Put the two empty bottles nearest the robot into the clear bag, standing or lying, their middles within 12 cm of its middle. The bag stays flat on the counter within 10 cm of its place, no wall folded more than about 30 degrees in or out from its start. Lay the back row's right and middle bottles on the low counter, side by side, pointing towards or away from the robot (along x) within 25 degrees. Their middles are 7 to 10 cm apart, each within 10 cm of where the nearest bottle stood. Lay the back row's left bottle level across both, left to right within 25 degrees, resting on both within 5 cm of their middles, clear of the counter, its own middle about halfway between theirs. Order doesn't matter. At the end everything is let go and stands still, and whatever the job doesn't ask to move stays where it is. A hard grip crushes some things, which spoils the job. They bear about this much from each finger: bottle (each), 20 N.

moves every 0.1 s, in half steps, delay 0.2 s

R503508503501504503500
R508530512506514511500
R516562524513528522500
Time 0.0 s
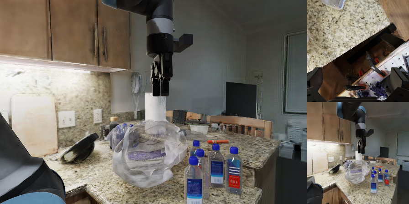C503 R506504367499600498522498402085

R525592536520544536500
R533612543525560546500
R541620544529572552500
R550620543533580558500
R557614540536584561500
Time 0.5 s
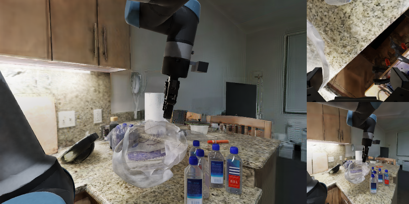C503 R511520374478596515490513401085

R564602534537586564500
R568588523536586561500
R573572511535582559500
R570558502533574554500
R562544496529562546500
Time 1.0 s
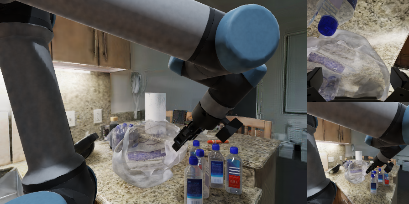C503 R526543382463570561425517436085

R548530493523548535500
R529520492515530521500
R510512495506514511500
R499506497
R496504500
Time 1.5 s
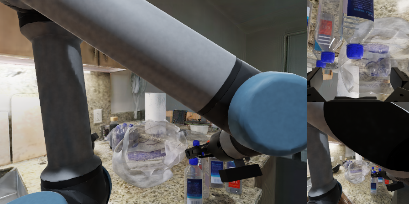C503 R538550381476548585404501473085

R496504500
R496504500
R496504500
R497502501
hold
hold
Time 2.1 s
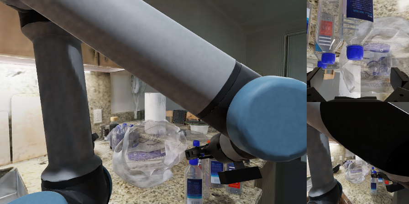C503 R538551381477547585404500474085

R500508506
R499520525
R496536548
R489546567
R482546573
R478538567
R482524547
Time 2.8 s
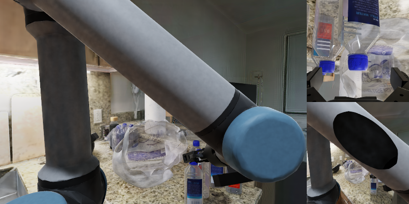C503 R537557390477547585404500474085

R489510522
R496502505
hold
hold
hold
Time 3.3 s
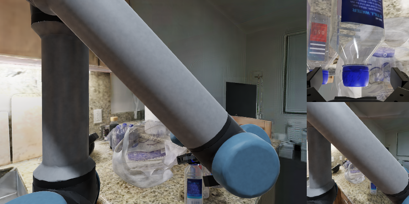C503 R534561397476547585404500474085

R500500500500500500460
R499500502500500500460
R499500502500500500460
R500500500500500500460
R500500500500500500472
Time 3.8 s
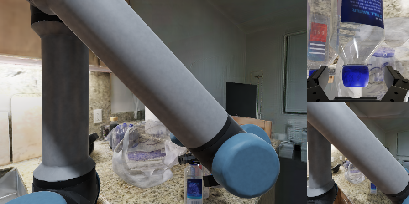C503 R534561397477547585404500474064

R500500500500500500484
hold
hold
R491470494
R483438489504500500500
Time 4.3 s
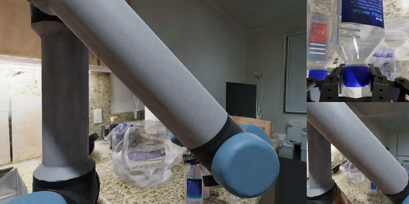C503 R534561397476547585404500474029

R457412505506498500500
R439410523511498500500
R421408542510498502500
R418410545512500503500
R414410548510500502500
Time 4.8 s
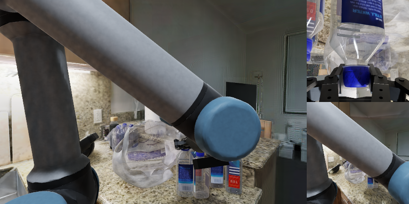C503 R523545400475542587404500473029

R413412545512498503500
R413412545512498503500
R413412545512498503500
R413412547510500502500
R413412547510498502500
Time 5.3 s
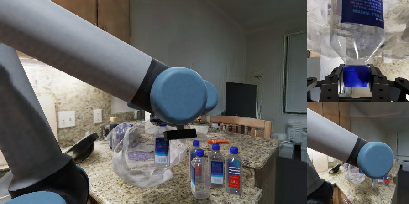C503 R506527409474534590404500472029

R443444531507498503500
R474476511
hold
hold
hold
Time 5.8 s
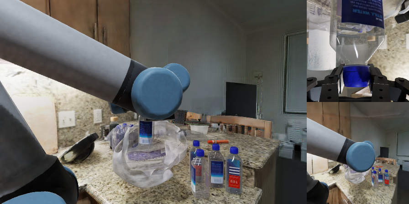C503 R493514416472529592404500471029

hold
R501502503
R505508510498500499500
R507516520494498500500
R512528530489496500500
R515536543487496499500
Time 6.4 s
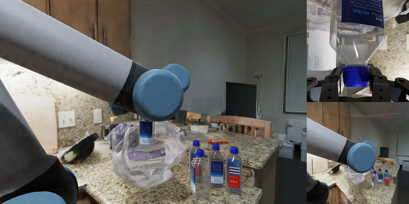C503 R493515417472529591404500471029

R519546555488496497500
R518556563488496497500
R515564570489498496500
R513572576489498496500
R507578580489500496500
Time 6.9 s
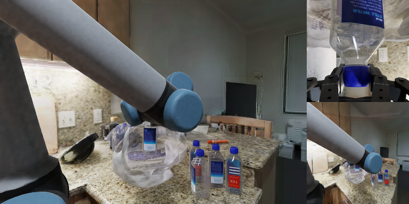C503 R497525428470538587405499468029

R502582582491500496500
R494584581493502497500
R489582577494504498500
R486578570494504498500
R483570560
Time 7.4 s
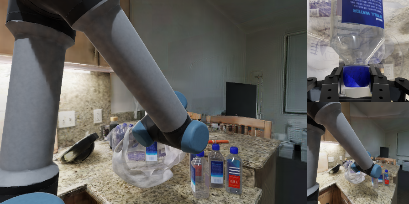C503 R497543446471545585405499468029

R483558549499502497500
R485546537
R490528524
R497512512
R500502504
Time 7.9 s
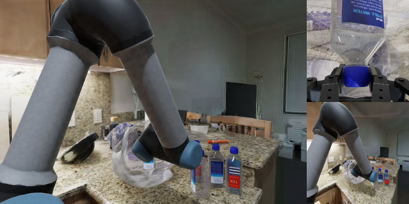C503 R493557457474547584404500470029

R503500503
R503500503
R503500503
R503500503
hold
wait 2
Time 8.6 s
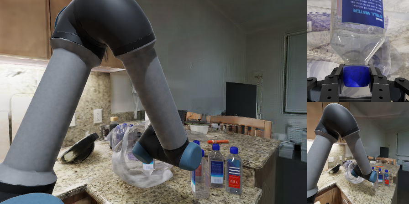C503 R492558458474547584404500470029

hold
R500506506
R499512513
R499514519
R501514520
R501508513
R500504504
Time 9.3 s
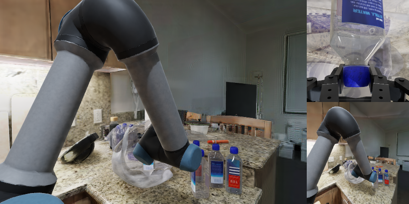C503 R492560460474547584404500470029

R500498500500502500527
R500498500500502500527
R505480476500502500526
R512464453500500500515
R520444428
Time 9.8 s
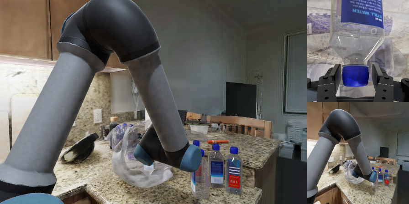C503 R493560461474547584404500471046

R522438423
R522430412
R523430410
R521430407
R521430409
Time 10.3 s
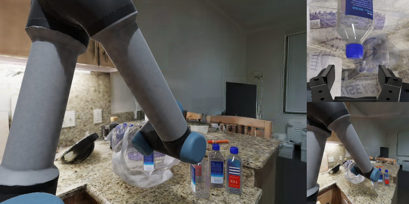C503 R497548445474547584404499471056

R521430409
R523430410501502498500
R523432408
R521432407
R513456441
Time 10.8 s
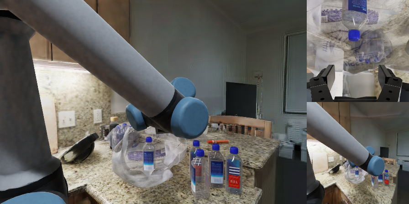C503 R502533425475547584404499471056

R505478476
hold
hold
hold
hold
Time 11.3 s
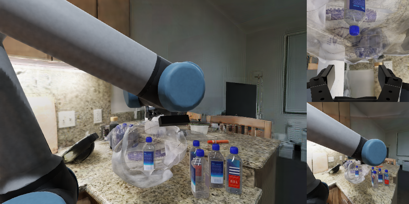C503 R505526416475547585404500472056

R520510497
R575538491
R642576477498502499500
R691608457
R698626440
R669620436502502501500
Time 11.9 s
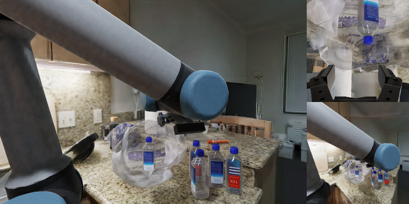C503 R521534413476548584404500472056

R612586451
R551540475
R514510492
hold
hold
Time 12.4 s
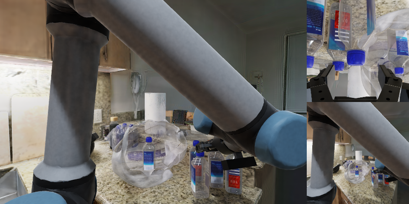C503 R548554403477547585404500473056

hold
R502506507
R498518527
R490532552
R483540566
R476538566
R479526548
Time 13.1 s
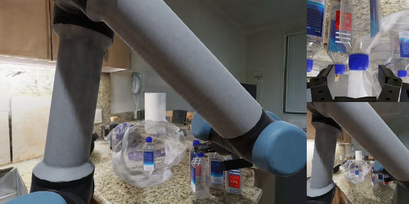C503 R548557409477547585404500474056

R487514523
R493506506
R496504500
R496504500
R496504500
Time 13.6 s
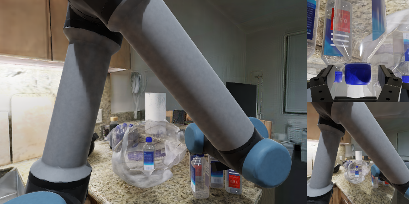C503 R545561416477547585404500473056

R496504500
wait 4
R500500500500500500473
R499500502500500500473
R500500500500500500473
R500500500500500500487
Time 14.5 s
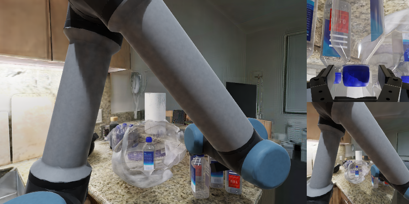C503 R545561416477547585404500473048

hold
hold
R506480479
R514460458500498500500
R496428455501494498500
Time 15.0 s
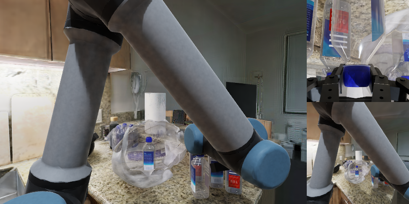C503 R545561416476547585404500473029

R471412469501492498500
R439398491501490498500
R426396503501488498500
R415394514501486496500
R415394514501488496500
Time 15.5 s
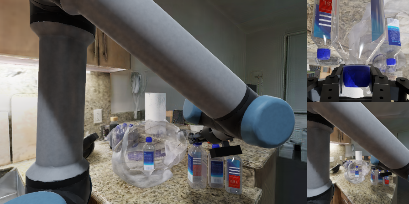C503 R538545410471547584405498468029

R415394514499488497500
R413394513499488497500
R412392515501486498500
R412394515501488496500
R412392515501488498500
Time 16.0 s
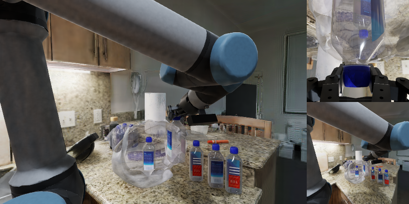C503 R518523413463547580409499459029

R411394512501488498500
R411394512501486498500
R411394512501486496500
R442430510501492496500
R475466503
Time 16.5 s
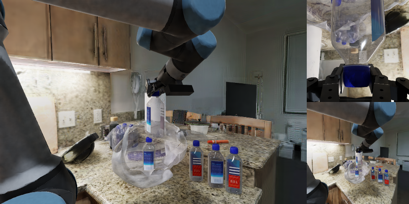C503 R498500416455547576413499450029

R500494500
R498494499
R500494500
R500494500
R500496500
hold
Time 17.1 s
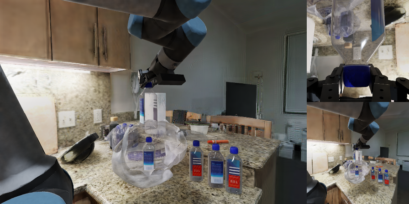C503 R493494417454547576414500448029

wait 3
R501502503
R508516512
R516538524498498499500
R522564537
R521584545497496501500
R518600552
R510612556499494502500
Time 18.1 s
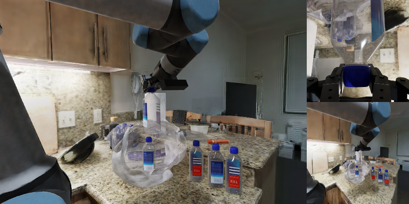C503 R496500421454548575415501447029

R501620556499494502500
R491624555499494504500
R483624549499496504500
R472618543
R465610535499496502500
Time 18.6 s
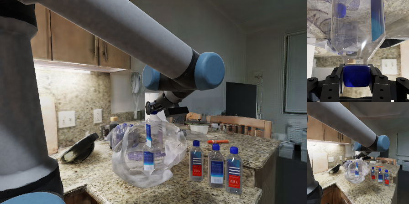C503 R498525434451548573417501444029

R461596528
R464582520499496502500
R470564512
R478544506499496504500
R488524502
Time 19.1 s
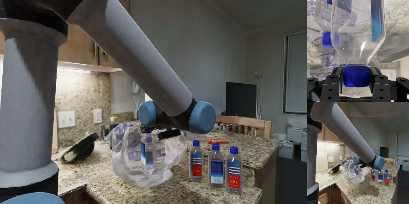C503 R491545441450547572419501442029

R494510500
R498506499
R498506499
R498506499
R498504499
R498504499
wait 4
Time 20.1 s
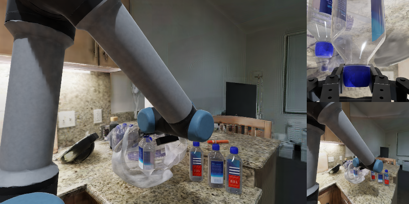C503 R489549442448547571419500441029

R496512499
R492522499
R489530500
R489530500
R491530501
R491530501
R491532501
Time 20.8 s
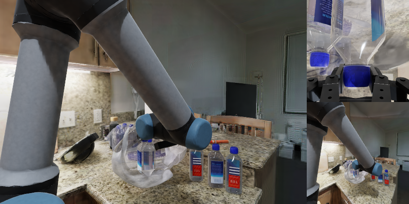C503 R487554442448547571419500441029

R490532498
R494520500
R496508499
R500500500500500500527
R500500500501500498527
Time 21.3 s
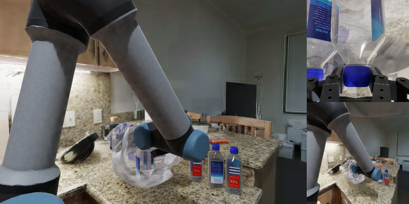C503 R486560442448547571419500441029

R516480481501502498527
R531462460500504500516
R551440443502516501500
R558434439504528500500
R566430436504538500500
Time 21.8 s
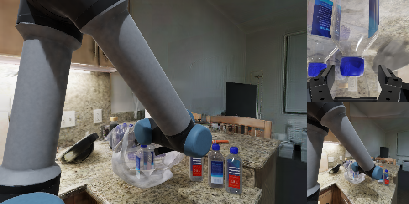C503 R489556437449547572418500442055

R569430435506540500500
R569428433506540500500
R569428433506542500500
R545452457504526500500
R520480482502512501500
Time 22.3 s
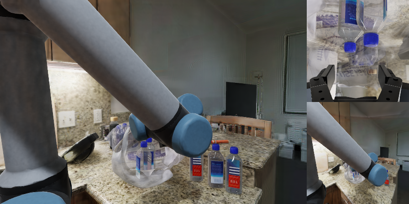C503 R504541423471543585405501468055

R500498500
hold
hold
hold
R516498502501502498500
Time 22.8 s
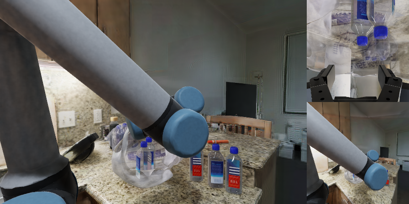C503 R508537419478542588403500476055

R565500504501510498500
R631506506502520501500
R691516500502528501500
R727532491504532501500
R742546475504536501500
R734560463506536502500
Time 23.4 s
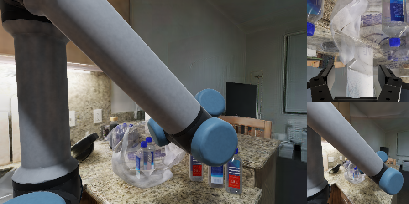C503 R532539420490541591401501488055

R707566455506532502500
R661562456504526500500
R603544467502516501500
R548522482502508501500
R515506495
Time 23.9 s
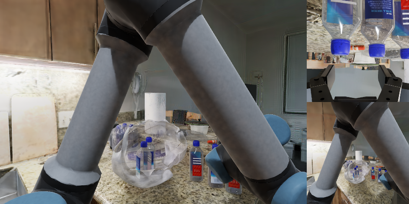C503 R577551411512538592401500513055

hold
hold
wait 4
R507516526
R514546579
R514558600
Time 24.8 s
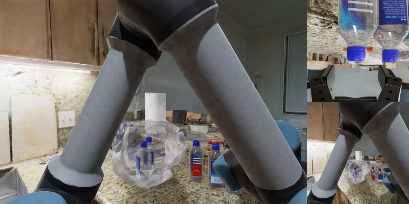C503 R581553411514537592401500515055

R507540569
R500512522
hold
hold
hold
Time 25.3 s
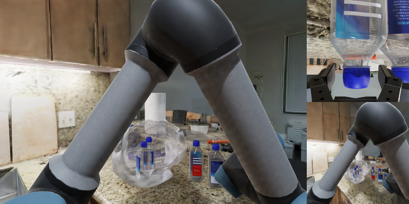C503 R583561423514537592401500515055

R499500502500500500473
R499500502500500500473
R499500502500500500473
R500500500500500500487
hold
hold
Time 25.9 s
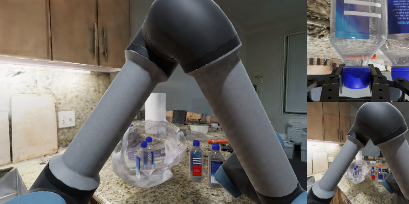C503 R583561424514537592401500515029

R504476484492502503500
R510454469484502507500
R504450467473504513500
R498464478466504517500
R489476489462506520500
R488480493460506519500
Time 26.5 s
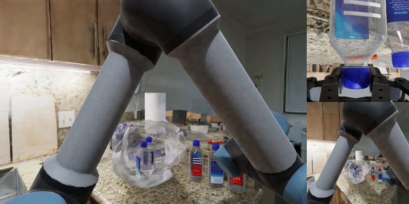C503 R584555419512548587402495517029

R486484497462506520500
R486484497462506520500
R486484499462506520500
R486484497463506518500
R486482497463504518500
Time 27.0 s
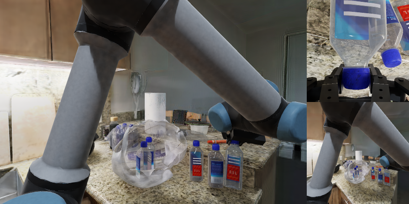C503 R581553418506574567404485525029

R486482497462504520500
R490486498476504512500
R496494500490502505500
hold
hold
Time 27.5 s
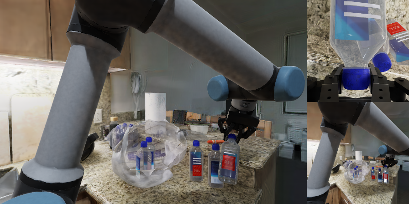C503 R578550417497589546408480532029

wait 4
R478532500490504509500
R419614498462510530500
R343702483428514553500
R374658483441510541500
R355654460432508538500
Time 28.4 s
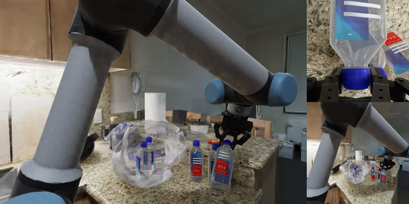C503 R570562417488594533411475539029

R350636443427504532500
R346634437424502530500
R426560464463500513500
R479518487488500502500
R495506496
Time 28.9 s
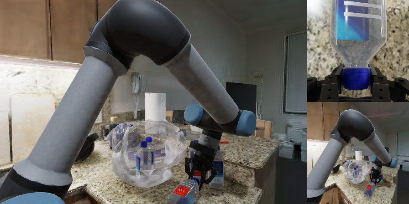C503 R538593407463591483420478556029

R497504497
R496504499
R496502499
R496502499
hold
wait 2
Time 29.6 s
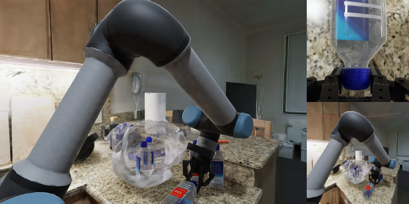C503 R536595407463591481420480557029

hold
R497508501
R496516500
R495522502
R493522502
R495514502
R497508501
R499502502502500501516
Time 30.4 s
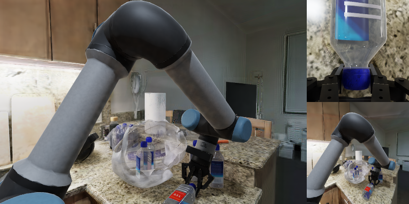C503 R535598407463591481420480557029

R499502502502500501516
R510470497502500501515
R523440492503500499500
R554418489516498491511
R576418491527496485511
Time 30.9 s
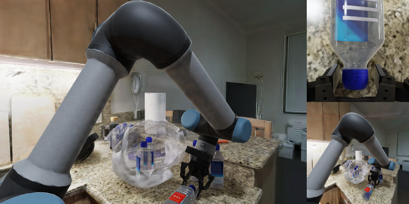C503 R535596407462591481421479557044

R561446494522496487511
R527474498509498495500
R502494501
R504496501
R504496501
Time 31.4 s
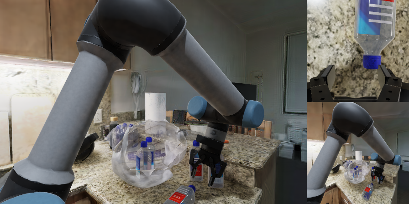C503 R545585405468594491418478553055

R504496501
R502496501
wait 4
R510486508516498491500
R518472516530496484500
R523464518540494479500
R521464517539494479500
R521466517540494479500
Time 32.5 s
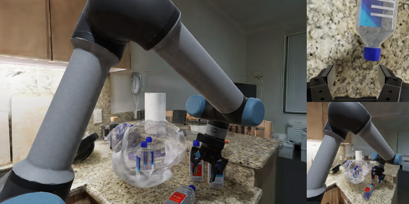C503 R548580407476597505415477548055

R519466516540494479500
R519468516540494481500
R519468516539494479500
R519468516539494479500
R520470514539494479500
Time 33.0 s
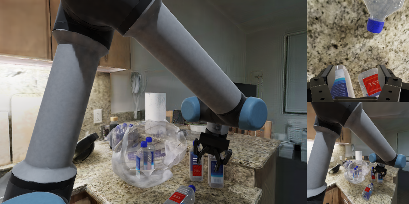C503 R553573411490594532410478537055

R518470514538494480500
R518470514540494481500
R518470514540494479500
R520472514540494479500
R518474514538494480500
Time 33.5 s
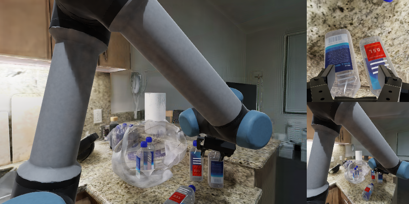C503 R558565415503580560405484527055

R518476514538494480500
R516476513538494480500
R516478513540494481500
R516480513539494483500
R518480514539494483500
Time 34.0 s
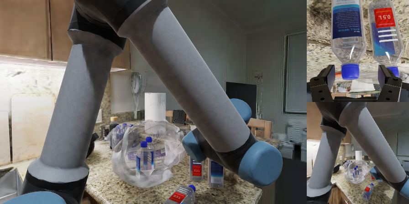C503 R564556419512556582402494518055

R510492508523496490500
R503502503510500497500
R498508499
R498506499
R498508499
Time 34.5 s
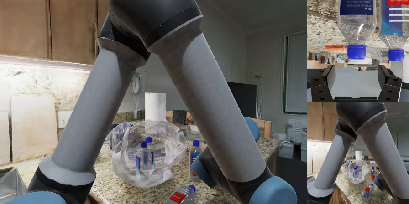C503 R567552421514537592401501515055

R498508499
R498506499
hold
hold
hold
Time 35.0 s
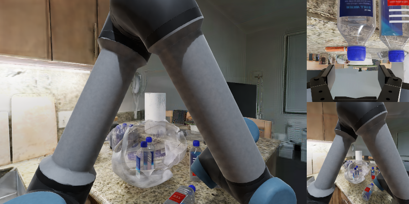C503 R566553421514538592401500515055

hold
R507516526
R514544579
R516556601
R509538570
R502510522
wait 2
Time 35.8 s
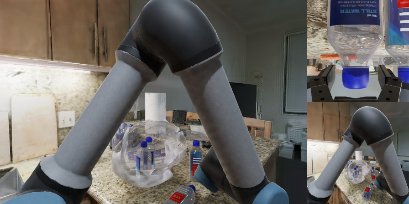C503 R568561434514538592401499515055

hold
R502498501501498498473
R501498503501498498473
R502498501501500498474
R500500500500500500487
hold
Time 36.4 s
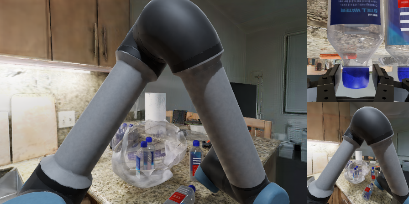C503 R568561434514537592401500515035

hold
R499478491490504505500
R500456485479506509500
R498456484467508513500
R496472488465508512500
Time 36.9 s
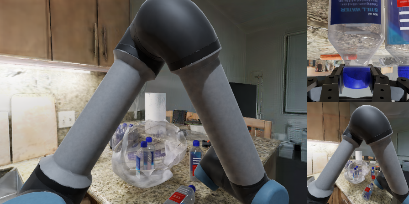C503 R568559433514541590401499516029

R496490494463510513500
R498494495463510513500
R499498497462510515500
R499496497463510513500
R498494499463510513500
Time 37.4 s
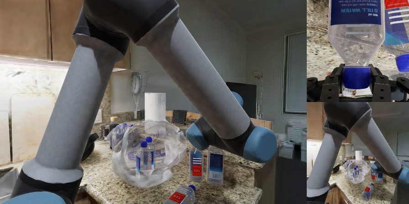C503 R568556431514566573403493525029

R498494499463510513500
R499494497462510515500
R497496497463510513500
R497496497463508513500
R497500497462508515500
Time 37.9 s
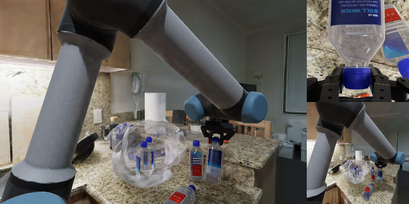C503 R568556430510587549407491535029

R499500497462510515500
R499502497462510515500
R498502499477506510500
R500502500490502505500
hold
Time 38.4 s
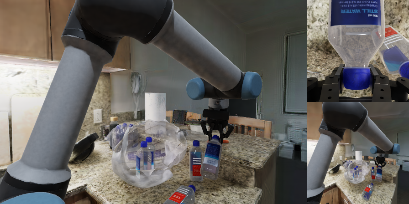C503 R567555429502598521411492544029

hold
hold
hold
R487564463481508510500
R450686371440520528500
R453670380445518526500
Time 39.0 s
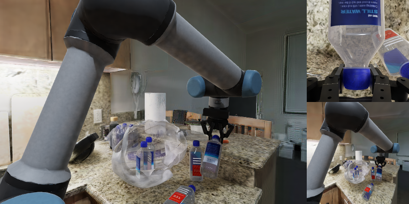C503 R567556428501598518411493545029

R425692331428518530500
R432638357440512522500
R443612379450508519500
R483528466485502505500
hold
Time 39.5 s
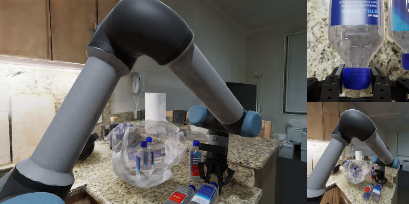C503 R554594397481594471419501558029

hold
hold
hold
R499514497
R499524497
R499522497
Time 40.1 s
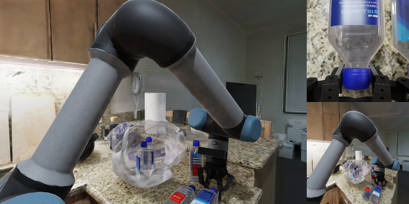C503 R553596395480593468419502559029

R499510497
R499502497500500500516
R501500498500500500516
R501470503504496501516
R502438507509492504505
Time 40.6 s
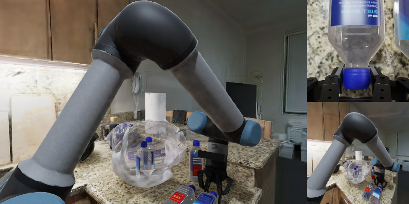C503 R552599395479593468419502559034

R505430519520482508511
R509444525529476509511
R510460530532472511511
R511462528532472511500
R511466528532472511500
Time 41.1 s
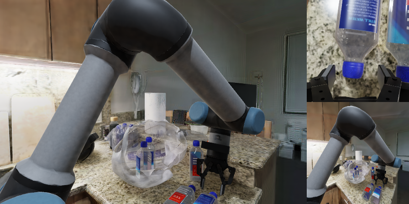C503 R553589397477595477413490549055

R512466529532472511500
R508474518519482505500
R507482509508492501500
R504490501
R505490504
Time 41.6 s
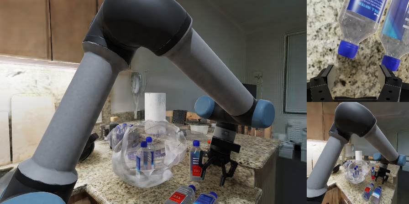C503 R554584402472596492407475528055

R503490503
R503490503
R501494503
hold
hold
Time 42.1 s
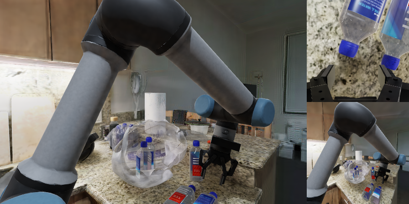C503 R554583403472596493407475528055

hold
R501490513513490505500
R503482525524478510500
R504476534533470513500
R505476532532470512500
R505478532532472512500
R505480532532470512500
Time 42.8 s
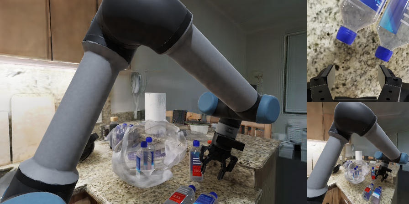C503 R555580407467595503406467511055

R505482532533470515500
R503482531533470515500
R505482530531472514500
R505482530531470514500
R505484530531470514500
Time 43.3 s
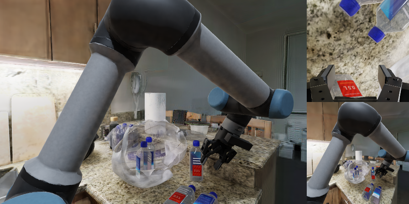C503 R555573416454587519412459477055

R503484531533470515500
R503484531532472512500
R505482532533470513500
R505482530531470514500
R507482531533470515500
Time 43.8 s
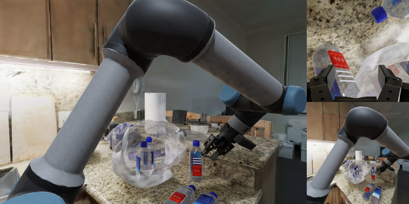C503 R556567423441576527425461447055

R505484530531472514500
R505484532533470515500
R505484532531470514500
R505484532533470513500
R505484532532472512500
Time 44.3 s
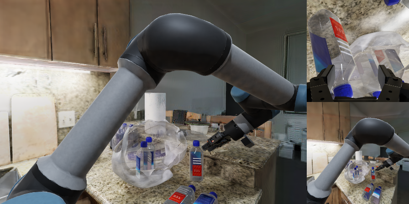C503 R557562430428562529442469424055

R505484532533470515500
R504484534531470514500
R503486531533470515500
R503484531532470512500
R505484532533470515500
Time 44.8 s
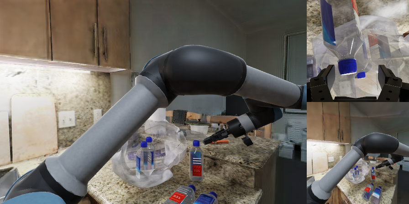C503 R558556437416547525465486407055

R503494520520482510500
R501504509509492506500
R498510499
R500506500
R500508500
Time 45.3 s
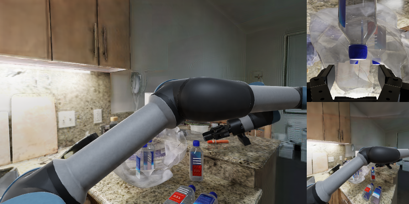C503 R559552442409538519480500402055

R500508500
R500506500
R500504500
hold
hold
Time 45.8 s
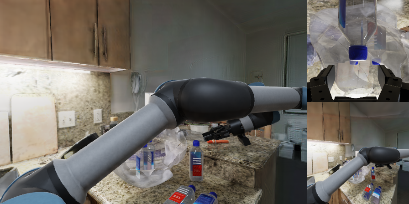C503 R559553442409537519480500402055

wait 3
R493506502
R476516508
R451528511
R433532512
R431530507
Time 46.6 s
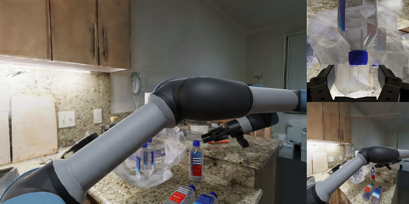C503 R556556442409537518480500402055

R448518505
R473504502
R493496502
R498492499
R500492500
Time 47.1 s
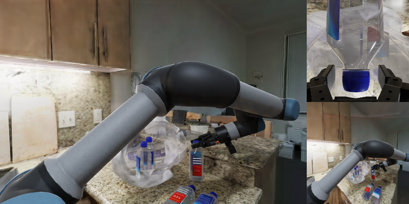C503 R545562444409537518480500402055

R500492500
R500492500
R500494500
hold
hold
hold
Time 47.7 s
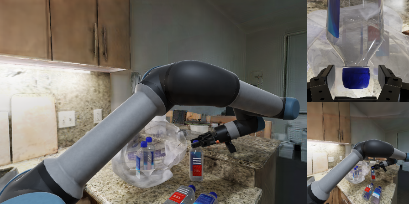C503 R545561444409537519480500402055

R500500500500500500473
R498500499500500500473
R498500499500500500473
R500500500500500500487
hold
hold
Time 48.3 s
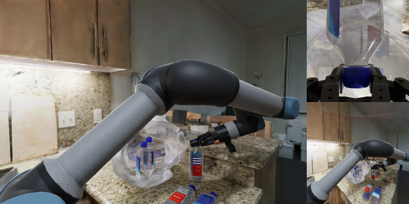C503 R545561444409537519480500402029

R498478482497502492500
R499454465492504482500
R494442450488508470500
R492448450485510462500
R489458453484512459500
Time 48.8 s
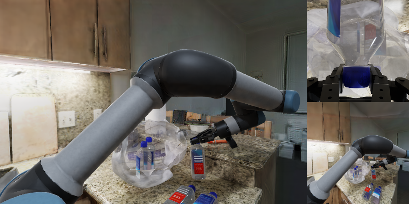C503 R545556440412544519478499402029

R490464455484510459500
R487468456485510462500
R487468456484510459500
R485468456484512459500
R487468456484510459500
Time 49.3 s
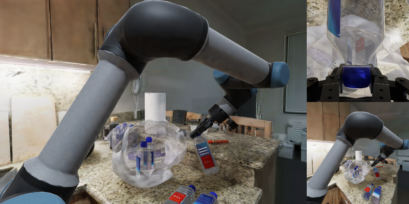C503 R542547430432571518469495405029

R485470456483510461500
R486468458484510459500
R485468457484510459500
R487468456484510459500
R487468456484510459500
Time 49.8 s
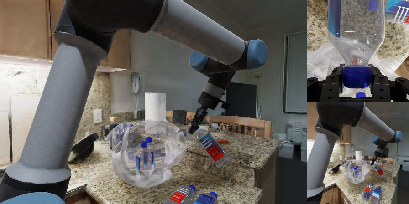C503 R539539419463592512459495409029

R487468456484512459500
R485468456486510460500
R485468456484510459500
R487468456484510459500
R487468456484512459500
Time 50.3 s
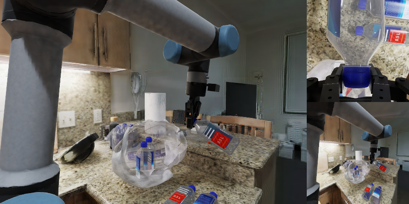C503 R537532410491600502451498413029

R492480471491506475500
R496492488495502490500
hold
hold
hold
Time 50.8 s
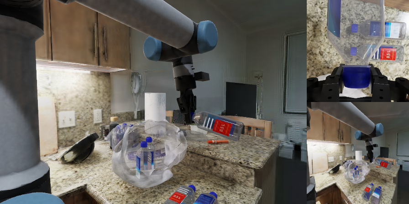C503 R535528403512599494446502416029

R499514502
R494552504498502495500
R485602505494502489500
R471646502491504486500
R458670492490504483500
R444676478490506481500
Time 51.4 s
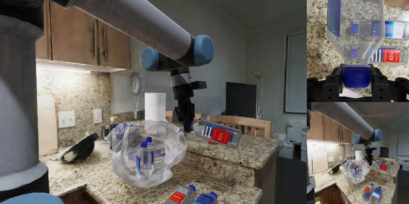C503 R533539404517598492445502416029

R435666464491506479500
R434640455493506480500
R442608456494504483500
R461568468495502490500
R482532484
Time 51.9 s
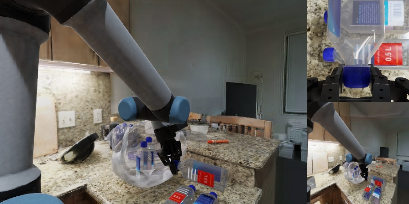C503 R521574398531594485442506419029

R496510494
R499504497
R499504497
R499504497
R499504497
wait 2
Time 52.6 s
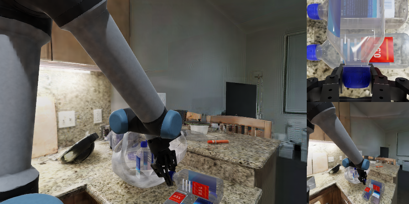C503 R517580395534593483442507419029

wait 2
R500508504
R502514507
R503520510
R505518510
R503512508
R502504505
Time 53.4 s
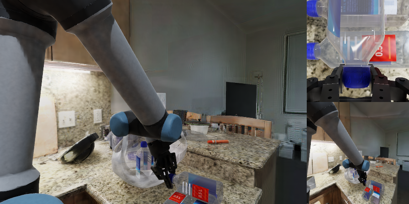C503 R517583395534593483442506419029

R502498505503500499516
R500496504503500499516
R499472502501500498515
R498446499
R500418500500500500511
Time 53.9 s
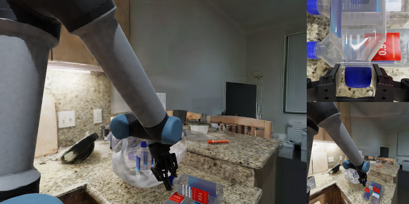C503 R518584396534593484442507419042

R499408502502500501511
R501398503502500501511
R503396503
R505392504
R502392505
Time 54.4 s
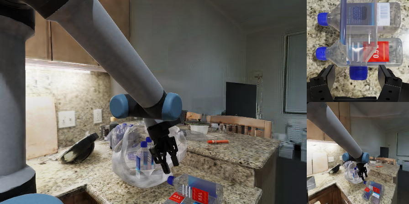C503 R517566396533593483442506419055

R501428503
R501466503
R502494501
R501494503
R501496503
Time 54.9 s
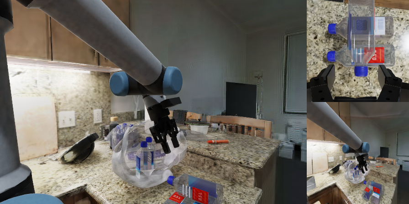C503 R517551396533593483442506419055

R501496503
hold
hold
hold
hold
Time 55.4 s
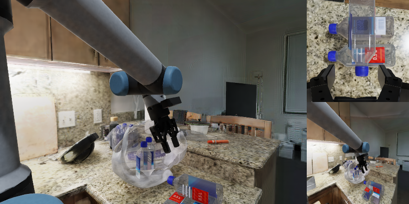C503 R518551396534593483442506419055

hold
hold
hold
hold
hold
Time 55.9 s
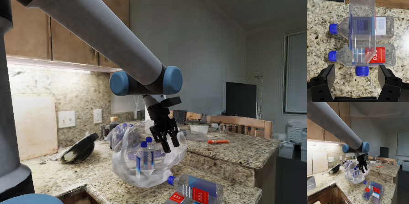C503 R518550396534593483442506419055

done
